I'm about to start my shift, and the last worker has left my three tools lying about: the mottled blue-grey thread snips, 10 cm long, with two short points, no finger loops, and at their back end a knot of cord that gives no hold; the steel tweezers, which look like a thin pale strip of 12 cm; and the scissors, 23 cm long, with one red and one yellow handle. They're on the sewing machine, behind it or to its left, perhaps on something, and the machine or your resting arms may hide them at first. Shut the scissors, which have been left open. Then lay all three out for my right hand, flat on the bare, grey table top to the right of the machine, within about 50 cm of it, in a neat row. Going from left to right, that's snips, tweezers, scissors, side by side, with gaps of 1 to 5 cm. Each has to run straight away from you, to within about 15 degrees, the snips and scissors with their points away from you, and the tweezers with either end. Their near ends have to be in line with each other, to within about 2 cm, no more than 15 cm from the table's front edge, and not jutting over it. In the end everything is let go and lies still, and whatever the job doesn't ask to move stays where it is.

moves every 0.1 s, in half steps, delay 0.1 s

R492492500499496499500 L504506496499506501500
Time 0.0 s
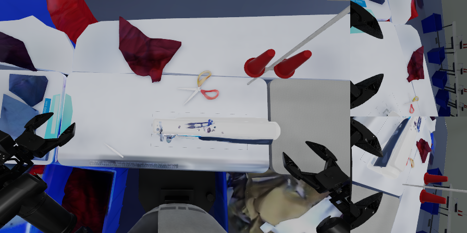C583 R610661246465557574591501542093e580642135 L397663271532557575592499461093e421652160

R484484499499492499500 L508512491496512502500
R463464502494480497494 L519528476492528503495
R448450501491472495494e578466498 L528538466489542506495
R420444508491460489489e598456508 L533556454482554511491e428456470
R403452509487454488491 L538562449481562515493e415446475
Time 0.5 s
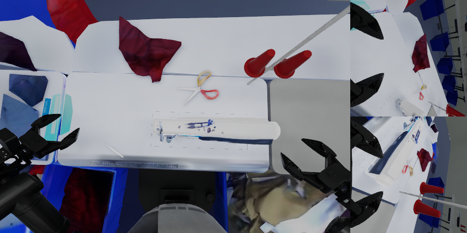C583 R600653246455561565583502556088e591639137 L401668266547562563580500440089e415648157

R385468517487448485487 L538570443481566518490
R379480523489446485491 L540570441484566518493
R375498525491448486488 L541568443487566518490
R378506527492450485491 L541566443488566519493e428440513
R380512526492452485488 L540566444491566522490e427434518
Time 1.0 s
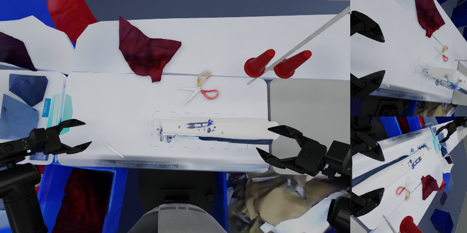C583 R572648251441573535552501586071e616628155 L412684253560577522533501406075e399637157

R382512529495452485492 L537568442494568524493
R384512530496452483489 L538568443498566523490
R384512530498452482492 L540564447500566521493
R397510528499458483490 L536556454502560518491e466464537
R402510528501460484493e459478646 L533550460505554515494e471466535
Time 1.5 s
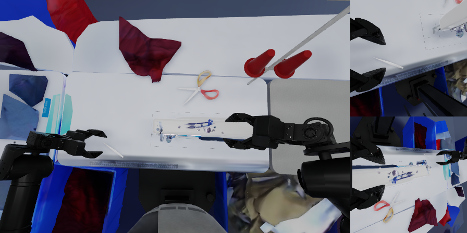C583 R542652258443582507514501599056e626617192 L422700240546588488474500403062e388627163

R418506523501466487493 L524542462504544514494
R436504517501474490495 L524532470505536510500
R460502512503484494500 L518520484503524506500
R474502508501488496500 L512512492503514503500
R489502503 L504504498501506501500
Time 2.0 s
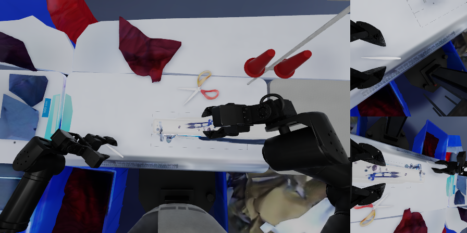C583 R526653262450586495491500600048e617614215 L427708233531593479445499417056e384624168

R496500502 Le494490503
Le494490503
hold
hold
hold
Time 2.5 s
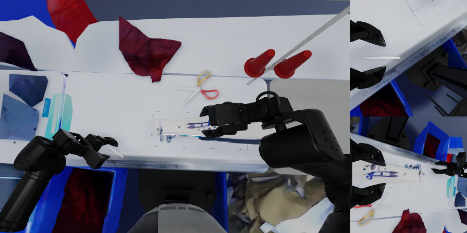C583 R525653263451587494489500599048e616614217 L427709232531593478443499418056e384623169

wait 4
R497510497 L497512497
R494520497 L493522496
R494534495 L493532493
R496540496 L494540495
R498534496 L498534496
R500524497 L500524497
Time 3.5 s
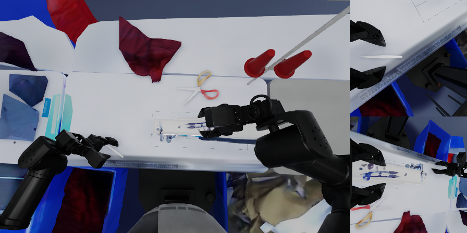C583 R524659262451587494489500599048e616616215 L426715232531593479443500418056e385625170

R500512500499502501460 L501512499501500499460
R500506500499502501460 L501506499500500500460
R501502501501500501462 L500500497500500500460
R500500500500500500481 L500500500500500500471
R500500500500500500488 L500500500500500500484
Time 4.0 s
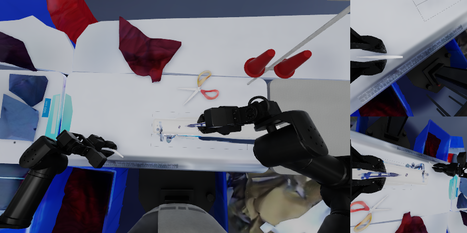C583 R524662262450586494489500599013e616617214 L426716232531593479443501418013e385625170

R499500499500500500488 L500500500500500500492
R500500500500500500488 L499500499500500500492
L499500499500500500492
R500488500 L501490499
R500474500 L501478499
R518450498501504501490 L510458495499494501492
R538434494501510501490 L519446491499488501492
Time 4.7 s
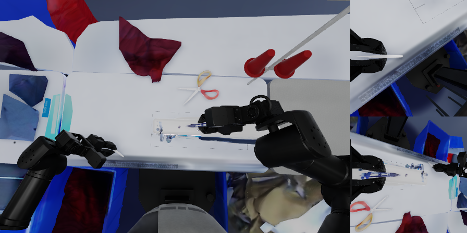C583 R525658261450586494490501599013e617616213 L427713233532593480445501417009e385625168

R581450487503526500490 L561462483500466500492
R612474477503536500490 L591486474499444501492
R627488472501538499490 L622496467497438497492
R627490472500538497490 L629496474498436496492
R630492472499540499490 L638498479500460494492
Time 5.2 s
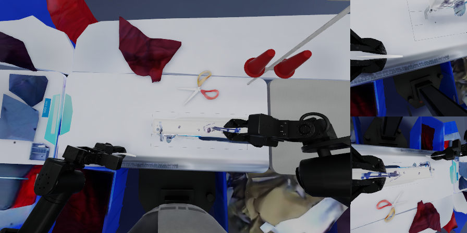C583 R548649257450586508515500599013e628611194 L444707229534594494484500401009e392630155

R633492469500540500490e504518361 L642498480500482494492
R638496466500542500490e487530359 L638496487500496494492
R640502465499544499490 L641496484498502493492
R633508466499542499490 L633498491
R629510468499542499490 L630500491
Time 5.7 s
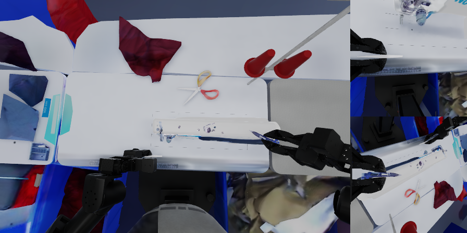C583 R581648250456586525548499588013e628614162 L476707227536593501499502400009e410645155

R630518469499542501490 L609514490
R629522471499540501490 L590526490e555528528
R627528470499542501490e468500436 L555534493e532516521
R626530471500540500490e472498448 L534534498
R620548468499544499490 L514530499
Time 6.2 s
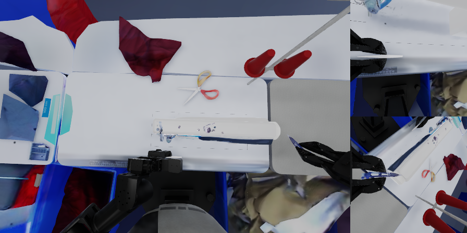C583 R613653243467586539576500565013e619618143 L497712226538593500498501400009e424653161

R610566470499548499490 L507522498
R579592472499548501490 L501512499
R554610476500548503490 L500504500
R517624481500544503490
R495628485500540503490
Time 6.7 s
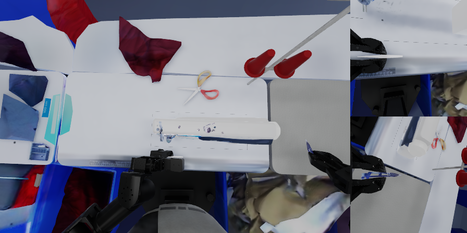C583 R636674236488587548596498528013e607626135 L498716226538593500498500400009e425653161

R480628490499536504490
R478626491500536503490
R480610495500528503490
R481596497502522504490
R492570500501512501490
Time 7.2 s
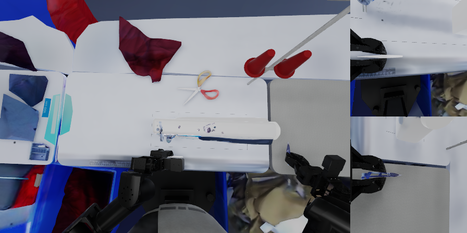C583 R634705233502587550600499497013e588640136 L498716226538593500498500400009e425653161

R493558499
R499536501e510494498
R499528499e515490495
R501512499
R500506497
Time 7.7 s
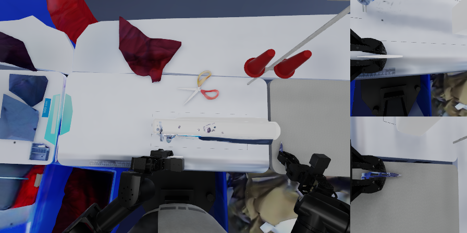C583 R633716234504586550600500493013e585642136 L498716226538593500498500400009e425653161

hold
hold
R500500500500500500520 L501500499500500500516
R500498500500500500520 L501498499499500501516
R500498500500500500517 L499498499499500501514
R500498500500500500507 L500498500500500500506
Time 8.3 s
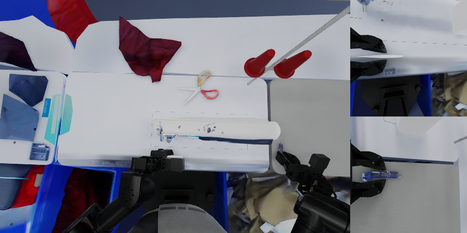C583 R633716233503586550600500493028e585641136 L498716226537593499498500400021e425653161

R500484500e519486491 L496490499
R500472500e525482487 L490480499
R485454492499488499500 L470460500
R465444485500478500500 L456444501
R424466471500454500500 L422450505500498497500
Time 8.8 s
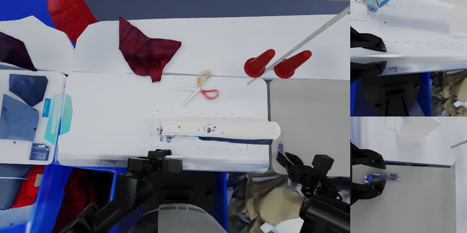C583 R630709233500587550600500499032e589636132 L495710226538593499498500400024e421651160

R393494457499434499500 L397462504501500493500e399448481
R374512451496432499506 L372474511504498496500e389430467
R375512462497436500506 L369476511503498497500
R374508478497430503506e556446497 L369480511501498496500
R379506482496426502500e573456520 L368480512504496496500
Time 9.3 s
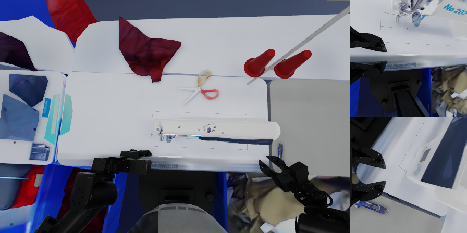C583 R602706226474586544585499552036e597621122 L471701225546589497496498400024e401639154

R376506488497424500505 L375484511504496498500
R368504491497424500500 L388488507501496499500
R365502497500424500505 L411492506
R363498500501424501500 L425494505500498500500
R363500500499434501500 L452496500
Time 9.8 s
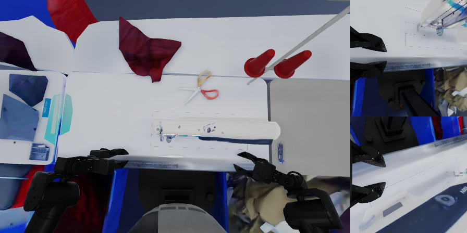C583 R570707224453587517533500594043e614617136 L447697227550587499498501400024e393626145

R363500503500442500500 L466500499
R361498504501468501505 L487500496
R362498507501490501505e456584552 L494500497
R353496505500496503506 L497500497
R349494503500496506500
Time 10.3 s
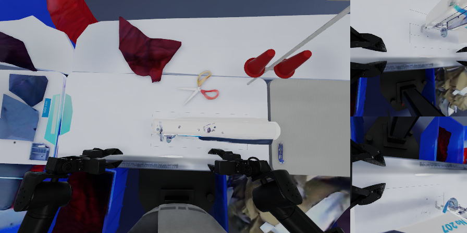C583 R538709225452588501504500600048e616629157 L441697227550586500498501400024e393625144

R359494504500496506500 L497502497
R371496502 L497502497
R397498504
R416498500
R448500501
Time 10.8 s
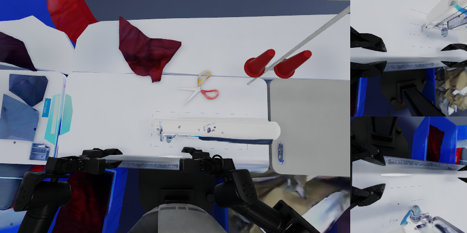C583 R508709226450587501502500600050e599647168 L441697227550587499498500400024e393625144

R465500500
R485500502
R493498499
hold
hold
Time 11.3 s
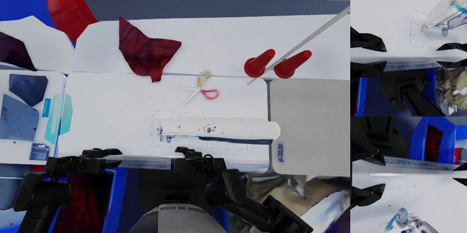C583 R502709226450587501502500600050e593650171 L441697227550587499498500400024e393625144

R492506500
R480514501
R480528501
R483536501
R493532499
R497524500
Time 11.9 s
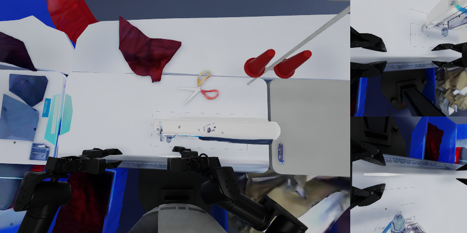C583 R498714226450586501502500600050e590651171 L441697227550587499498500400024e393625144

R499512501500500500460
R500504500500500500460
R499500501501500501460
R500502500501500499477
R503502500501500499491
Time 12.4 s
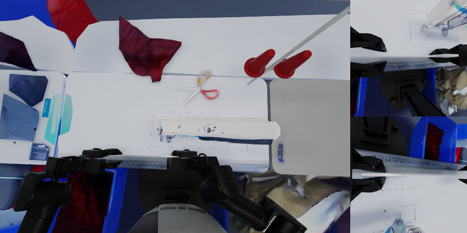C583 R498716226449586501501500600010e590651170 L441697227550587499498500400024e393625144

R503502500500500500492
R503502500500500500492
R503502500499500499492
hold
hold
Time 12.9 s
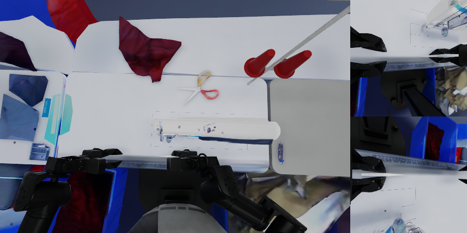C583 R498716226450586501501500600009e590651170 L441697227550587499498500400024e393625144

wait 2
R506490500
R511478499
R531454501
R548436503
R587454503
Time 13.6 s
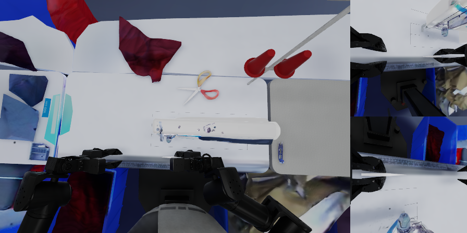C583 R503711226451587500501501600009e595649170 L441697227550587499498500400024e393625144

R612476499
R633494499
R633494499
R634498498
R635498500
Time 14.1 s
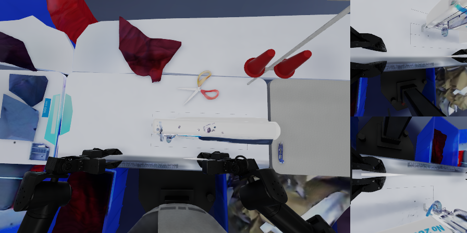C583 R532707225449586500501501600009e614633160 L441697227550587499498500400024e393625144

R637500497
R637500497e530428455
R637502497500520497492e502448432
R637502497500540497492
R633500496500556500492
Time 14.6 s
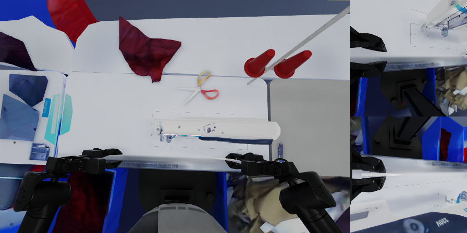C583 R565707225450587505510500600009e622616147 L441697227550587499498500400024e393625144

R632498498500566500492
R632496498500572500492
R632496500501572499492
R626496506501572499492
R621494512503572500492
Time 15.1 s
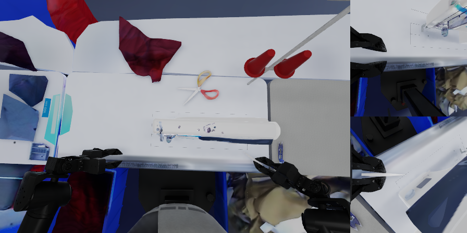C583 R600708224462587532565501576009e609615128 L441697227550587499498500400024e393625144

R620492522504568501492
R623492528503564500492
R622490541504564498492
R619490551506564500492e480572549
R594498548506554500492
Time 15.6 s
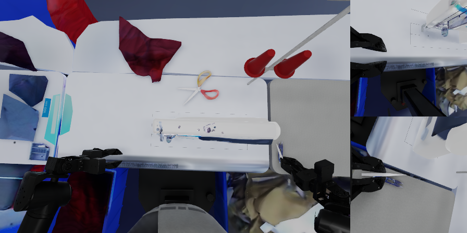C583 R632708228489588547597500523009e600625128 L441697227550587499498500400024e393625144

R574506543506546500492
R537522528504524501492
R512534519504506501492
R499534507
R496524504
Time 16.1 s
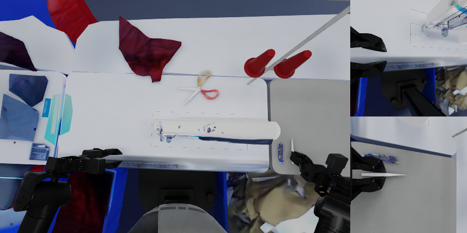C583 R645714234502587550600500497009e598635137 L441697227550587499498500400024e393625144

R496508507
R496500507
R496496507
R497496506
R497496506
R499498504
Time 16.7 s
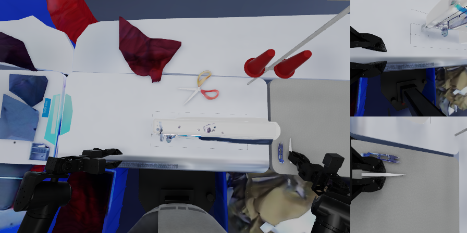C583 R645716234501587550600500497009e597636138 L441697227550587499498500400024e393625144

hold
hold
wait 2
R500500500500500500516
R500498500500500500516
R500498500500500500514
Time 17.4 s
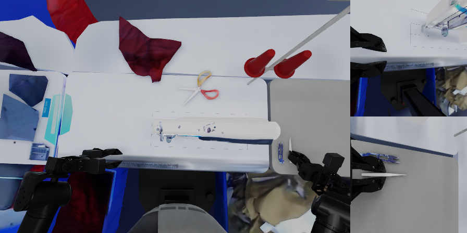C583 R645716234501586550600500498014e597636138 L441697227550587499498500400024e393625144

R500498500500500500506
R500486500
R500472500
R500440503499496499500
R500414503499494499500
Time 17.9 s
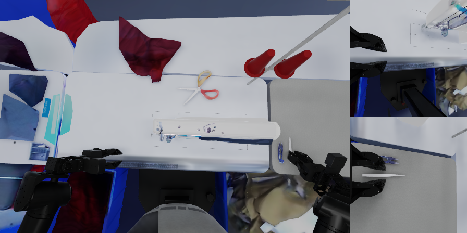C583 R645712234501587550600501498024e599634137 L441697227550587499498500400024e393625144

R499386510497482497500
R495374512494472497500
R498366517493468496505
R497370516493468496505
R485372519494468495507
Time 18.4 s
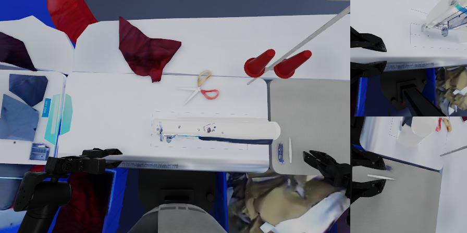C583 R642683237491589545598501518026e612622138 L441697227550587499498500400024e393625144

R474376523491466495505
R448390534491464495506
R430406545493462493500
R406434550493462493505
R397456555493464493500
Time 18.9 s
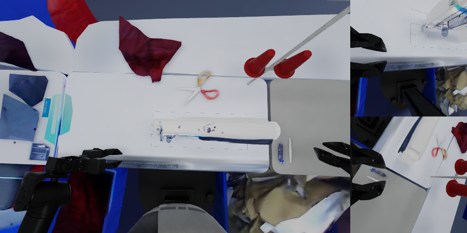C583 R629655245481592534588500547034e627605149 L441697227550587499498500400024e393625144

R384470557494466495505
R384476557496468496500
R384480560497466494505
R387480562495468493500
R388482564495468493505
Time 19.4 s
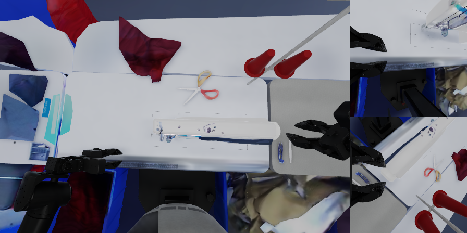C583 R599649259476595522570501571040e634592175 L441697227550587499498500400024e393625144

R400482569497470492500
R400492574495472490505e438278625
R398502580495470488500e409330642
R397516572494468489505
R400520569494470489500
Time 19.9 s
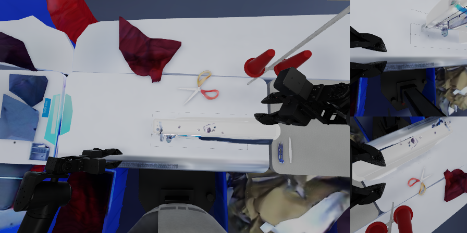C583 R571647277477596513547499588047e623553205 L441697227550587499498500400024e393625144

R397518572495470490500
R395516572495468493500
R398524575497468492505
R399532573498468490505
R407558564498464490507
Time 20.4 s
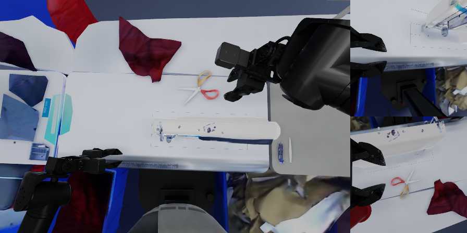C583 R545651296482598504521500598051e597547232 L441697227550587499498500400024e393625144

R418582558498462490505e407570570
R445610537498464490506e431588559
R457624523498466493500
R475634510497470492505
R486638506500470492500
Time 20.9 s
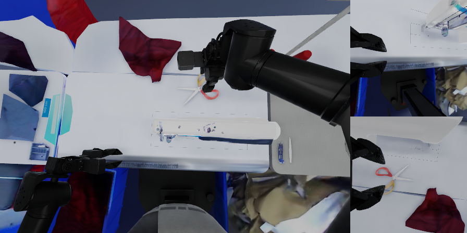C583 R529674308489599500487499599060e576564247 L441697227550587499498500400024e393625144

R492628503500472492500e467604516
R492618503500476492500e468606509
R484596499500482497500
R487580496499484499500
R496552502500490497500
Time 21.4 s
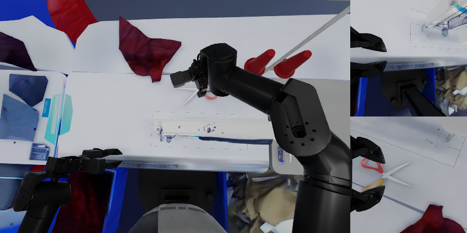C583 R526702310495600499465499594062e567586251 L441697227550587499498500400024e393625144

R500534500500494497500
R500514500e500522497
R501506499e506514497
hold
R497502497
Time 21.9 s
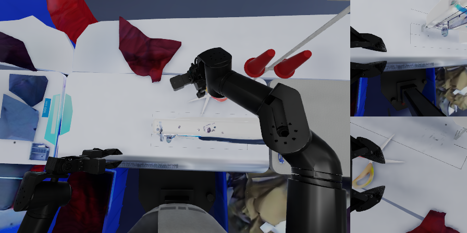C583 R526707310496600499461499592062e565593250 L441697227550587499498500400024e393625144

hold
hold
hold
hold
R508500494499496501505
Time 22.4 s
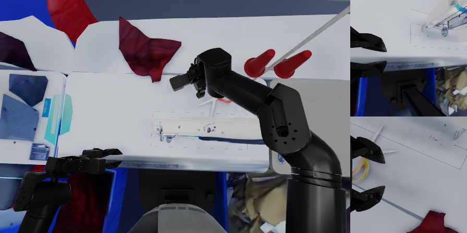C583 R525708310496600499461500592062e565593250 L441697227550587499498500400024e393625144

R516500488497490503505
R540500474496476507507
R558500463493466510505
R581500452492460512507
R586500443491452513505e583508480
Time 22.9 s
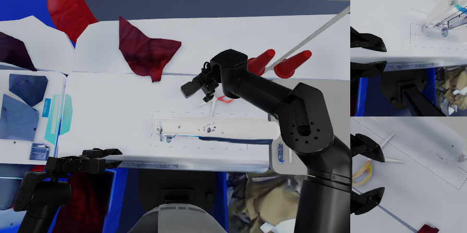C583 R533708303490599493443500582070e575591249 L441697227550587499498500400024e393625144

R574512454491460510506e554524482
R552522466490474508500
R525532482494486503500
R514540496
R500532497
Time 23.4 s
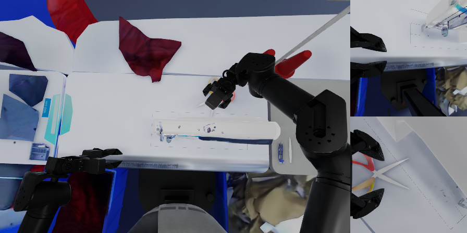C583 R547712295487598484423500564076e584596246 L441697227550587499498500400024e393625144

R499522499
R497510500501500501460
R497504500501500501460
R499500499500500500460
R501500501500500500460
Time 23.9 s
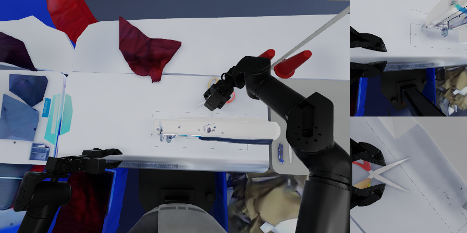C583 R547716294487598484423500564045e582600246 L441697227550587499498500400024e393625144

R501500501500500500462
R500500500500500500472
R500500500500500500485
R500500500500500500485
R500500500500500500485
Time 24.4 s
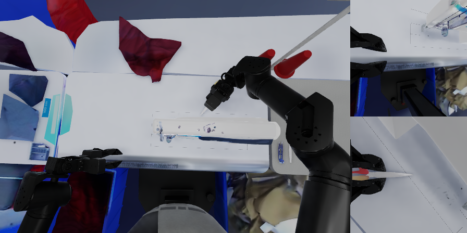C583 R547716294487598484423500564016e582599246 L441697227550587499498500400024e393625144

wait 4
R499486501
R499474501
R493440502500506500490
R487416502500512500490
R466388505501520501490
R452376505501530501490
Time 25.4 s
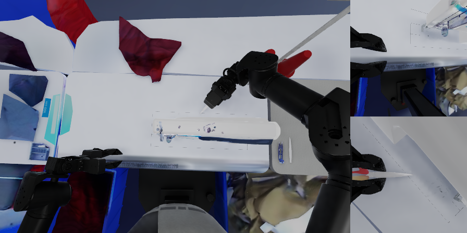C583 R545704294486598485428501570016e587589246 L441697227550587499498500400024e393625144

R442370501500532503490
R445370501500530503490
R448370501501532501490e519430482
R449368503504534501490e513434482
R469370483503538503490
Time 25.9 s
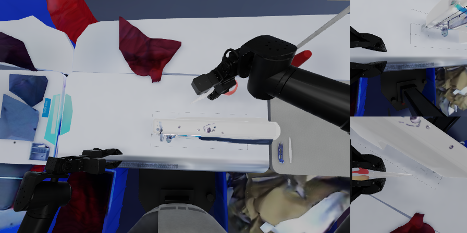C583 R534673295483598489454501589016e594569242 L441697227550587499498500400024e393625144

R496372469501544501490
R544402451501546501490
R573428440504542501490
R598460430501538501490
R600472428501532501490
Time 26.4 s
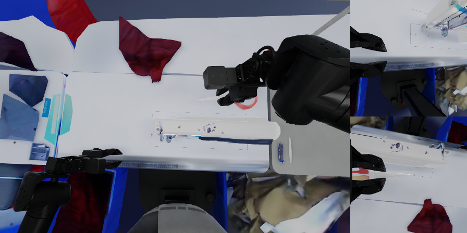C583 R543649284480598498493500600016e608556228 L441697227550587499498500400024e393625144

R607482430500534500490
R606482431501534501490
R609488439501534501490e578556390
R610492443501534501490
R612498453501536501490
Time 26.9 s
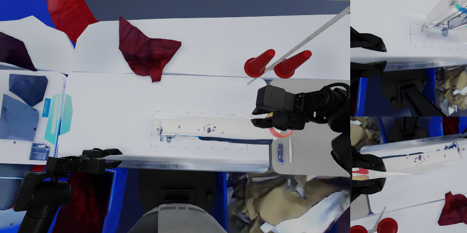C583 R572646267481598504524500597016e629564203 L441697227550587499498500400024e393625144

R614502460501536501490
R617510469501536501490
R615516474502536504490
R618522480500536503490
R625526487499536501490
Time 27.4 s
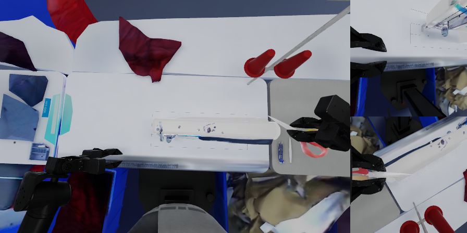C583 R603647258483598512554499584016e636589179 L441697227550587499498500400024e393625144

R627526488499536501490
R628524487500538500490
R630526488500538500490
R628528489500536500490
R624544491500540500490
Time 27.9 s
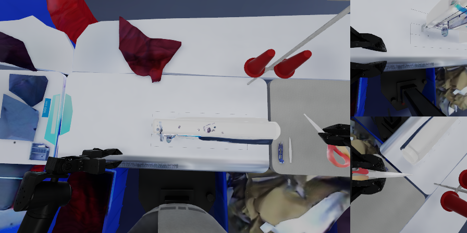C583 R635654256487598516578500563016e635597168 L441697227550587499498500400024e393625144

R616558491500542500490
R595584494499542501490
R578600498500542500490
R551616497499540501490
R530622500500538503490
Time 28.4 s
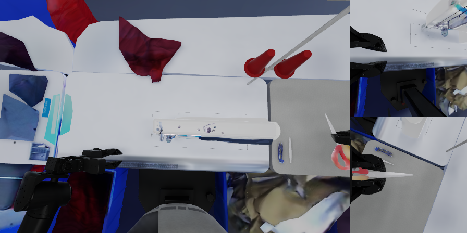C583 R661674255495598520595499530016e634602170 L441697227550587499498500400024e393625144

R517626505500536503490
R512626508500534503490
R506610508500528503490
R502594507501522501490
R502570507501510501490
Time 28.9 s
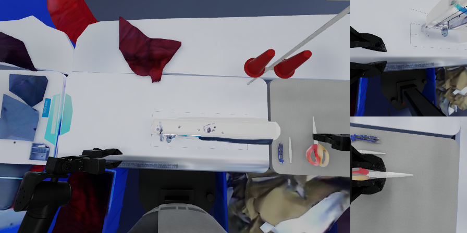C583 R666704255500598520600500501016e628617178 L441697227550587499498500400024e393625144

R499554504
R501534501
R499526501
R501512501
hold
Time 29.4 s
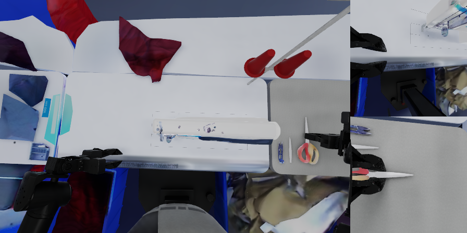C583 R666715255500598521600501498016e625622181 L441697227550587499498500400024e393625144

hold
hold
R501498501501500499519
R501498501501500499519
R499498501500500500516
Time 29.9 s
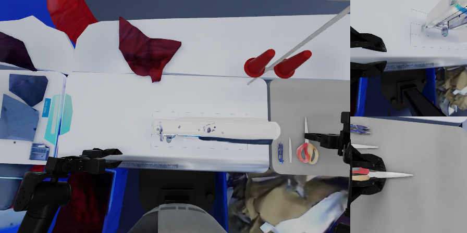C583 R666715256500598521600500498023e625622181 L441697227550587499498500400024e393625144

R499500499500500500506
R499488499
R499474499
R505442491500500500511
R509418481500500500511
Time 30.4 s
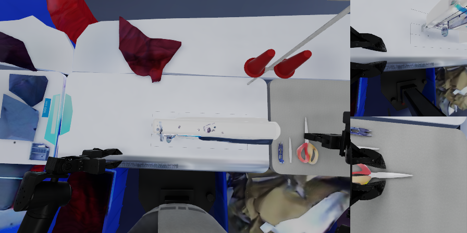C583 R666712255500598521600500498035e626621179 L441697227550587499498500400024e393625144

R522410461500500497517
R525416442501500499512
R525432442500500500513
R522446449499500499508
R515464468499500499506
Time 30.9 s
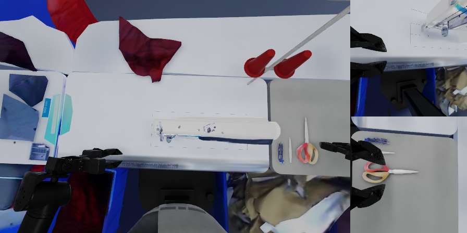C583 R670692244500598521600501498055e630612168 L441697227550587499498500400024e393625144

R509476478
R504488490
R501496499
hold
hold
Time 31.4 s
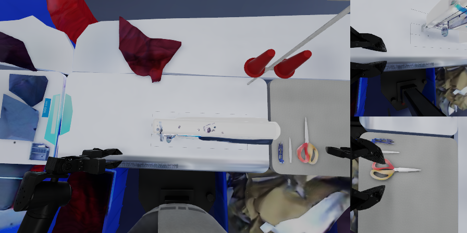C583 R672688241500598521600500498059e631609164 L441697227550587499498500400024e393625144

hold
hold
hold
hold
hold
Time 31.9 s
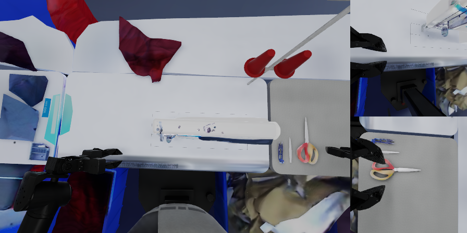C583 R672688241500598521600500498059e631609164 L441697227550587499498500400024e393625144

hold
hold
hold
hold
hold
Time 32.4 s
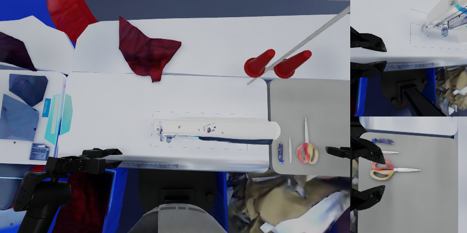C583 R672688241500598521600500498059e631609165 L441697227550587499498500400024e393625144

done
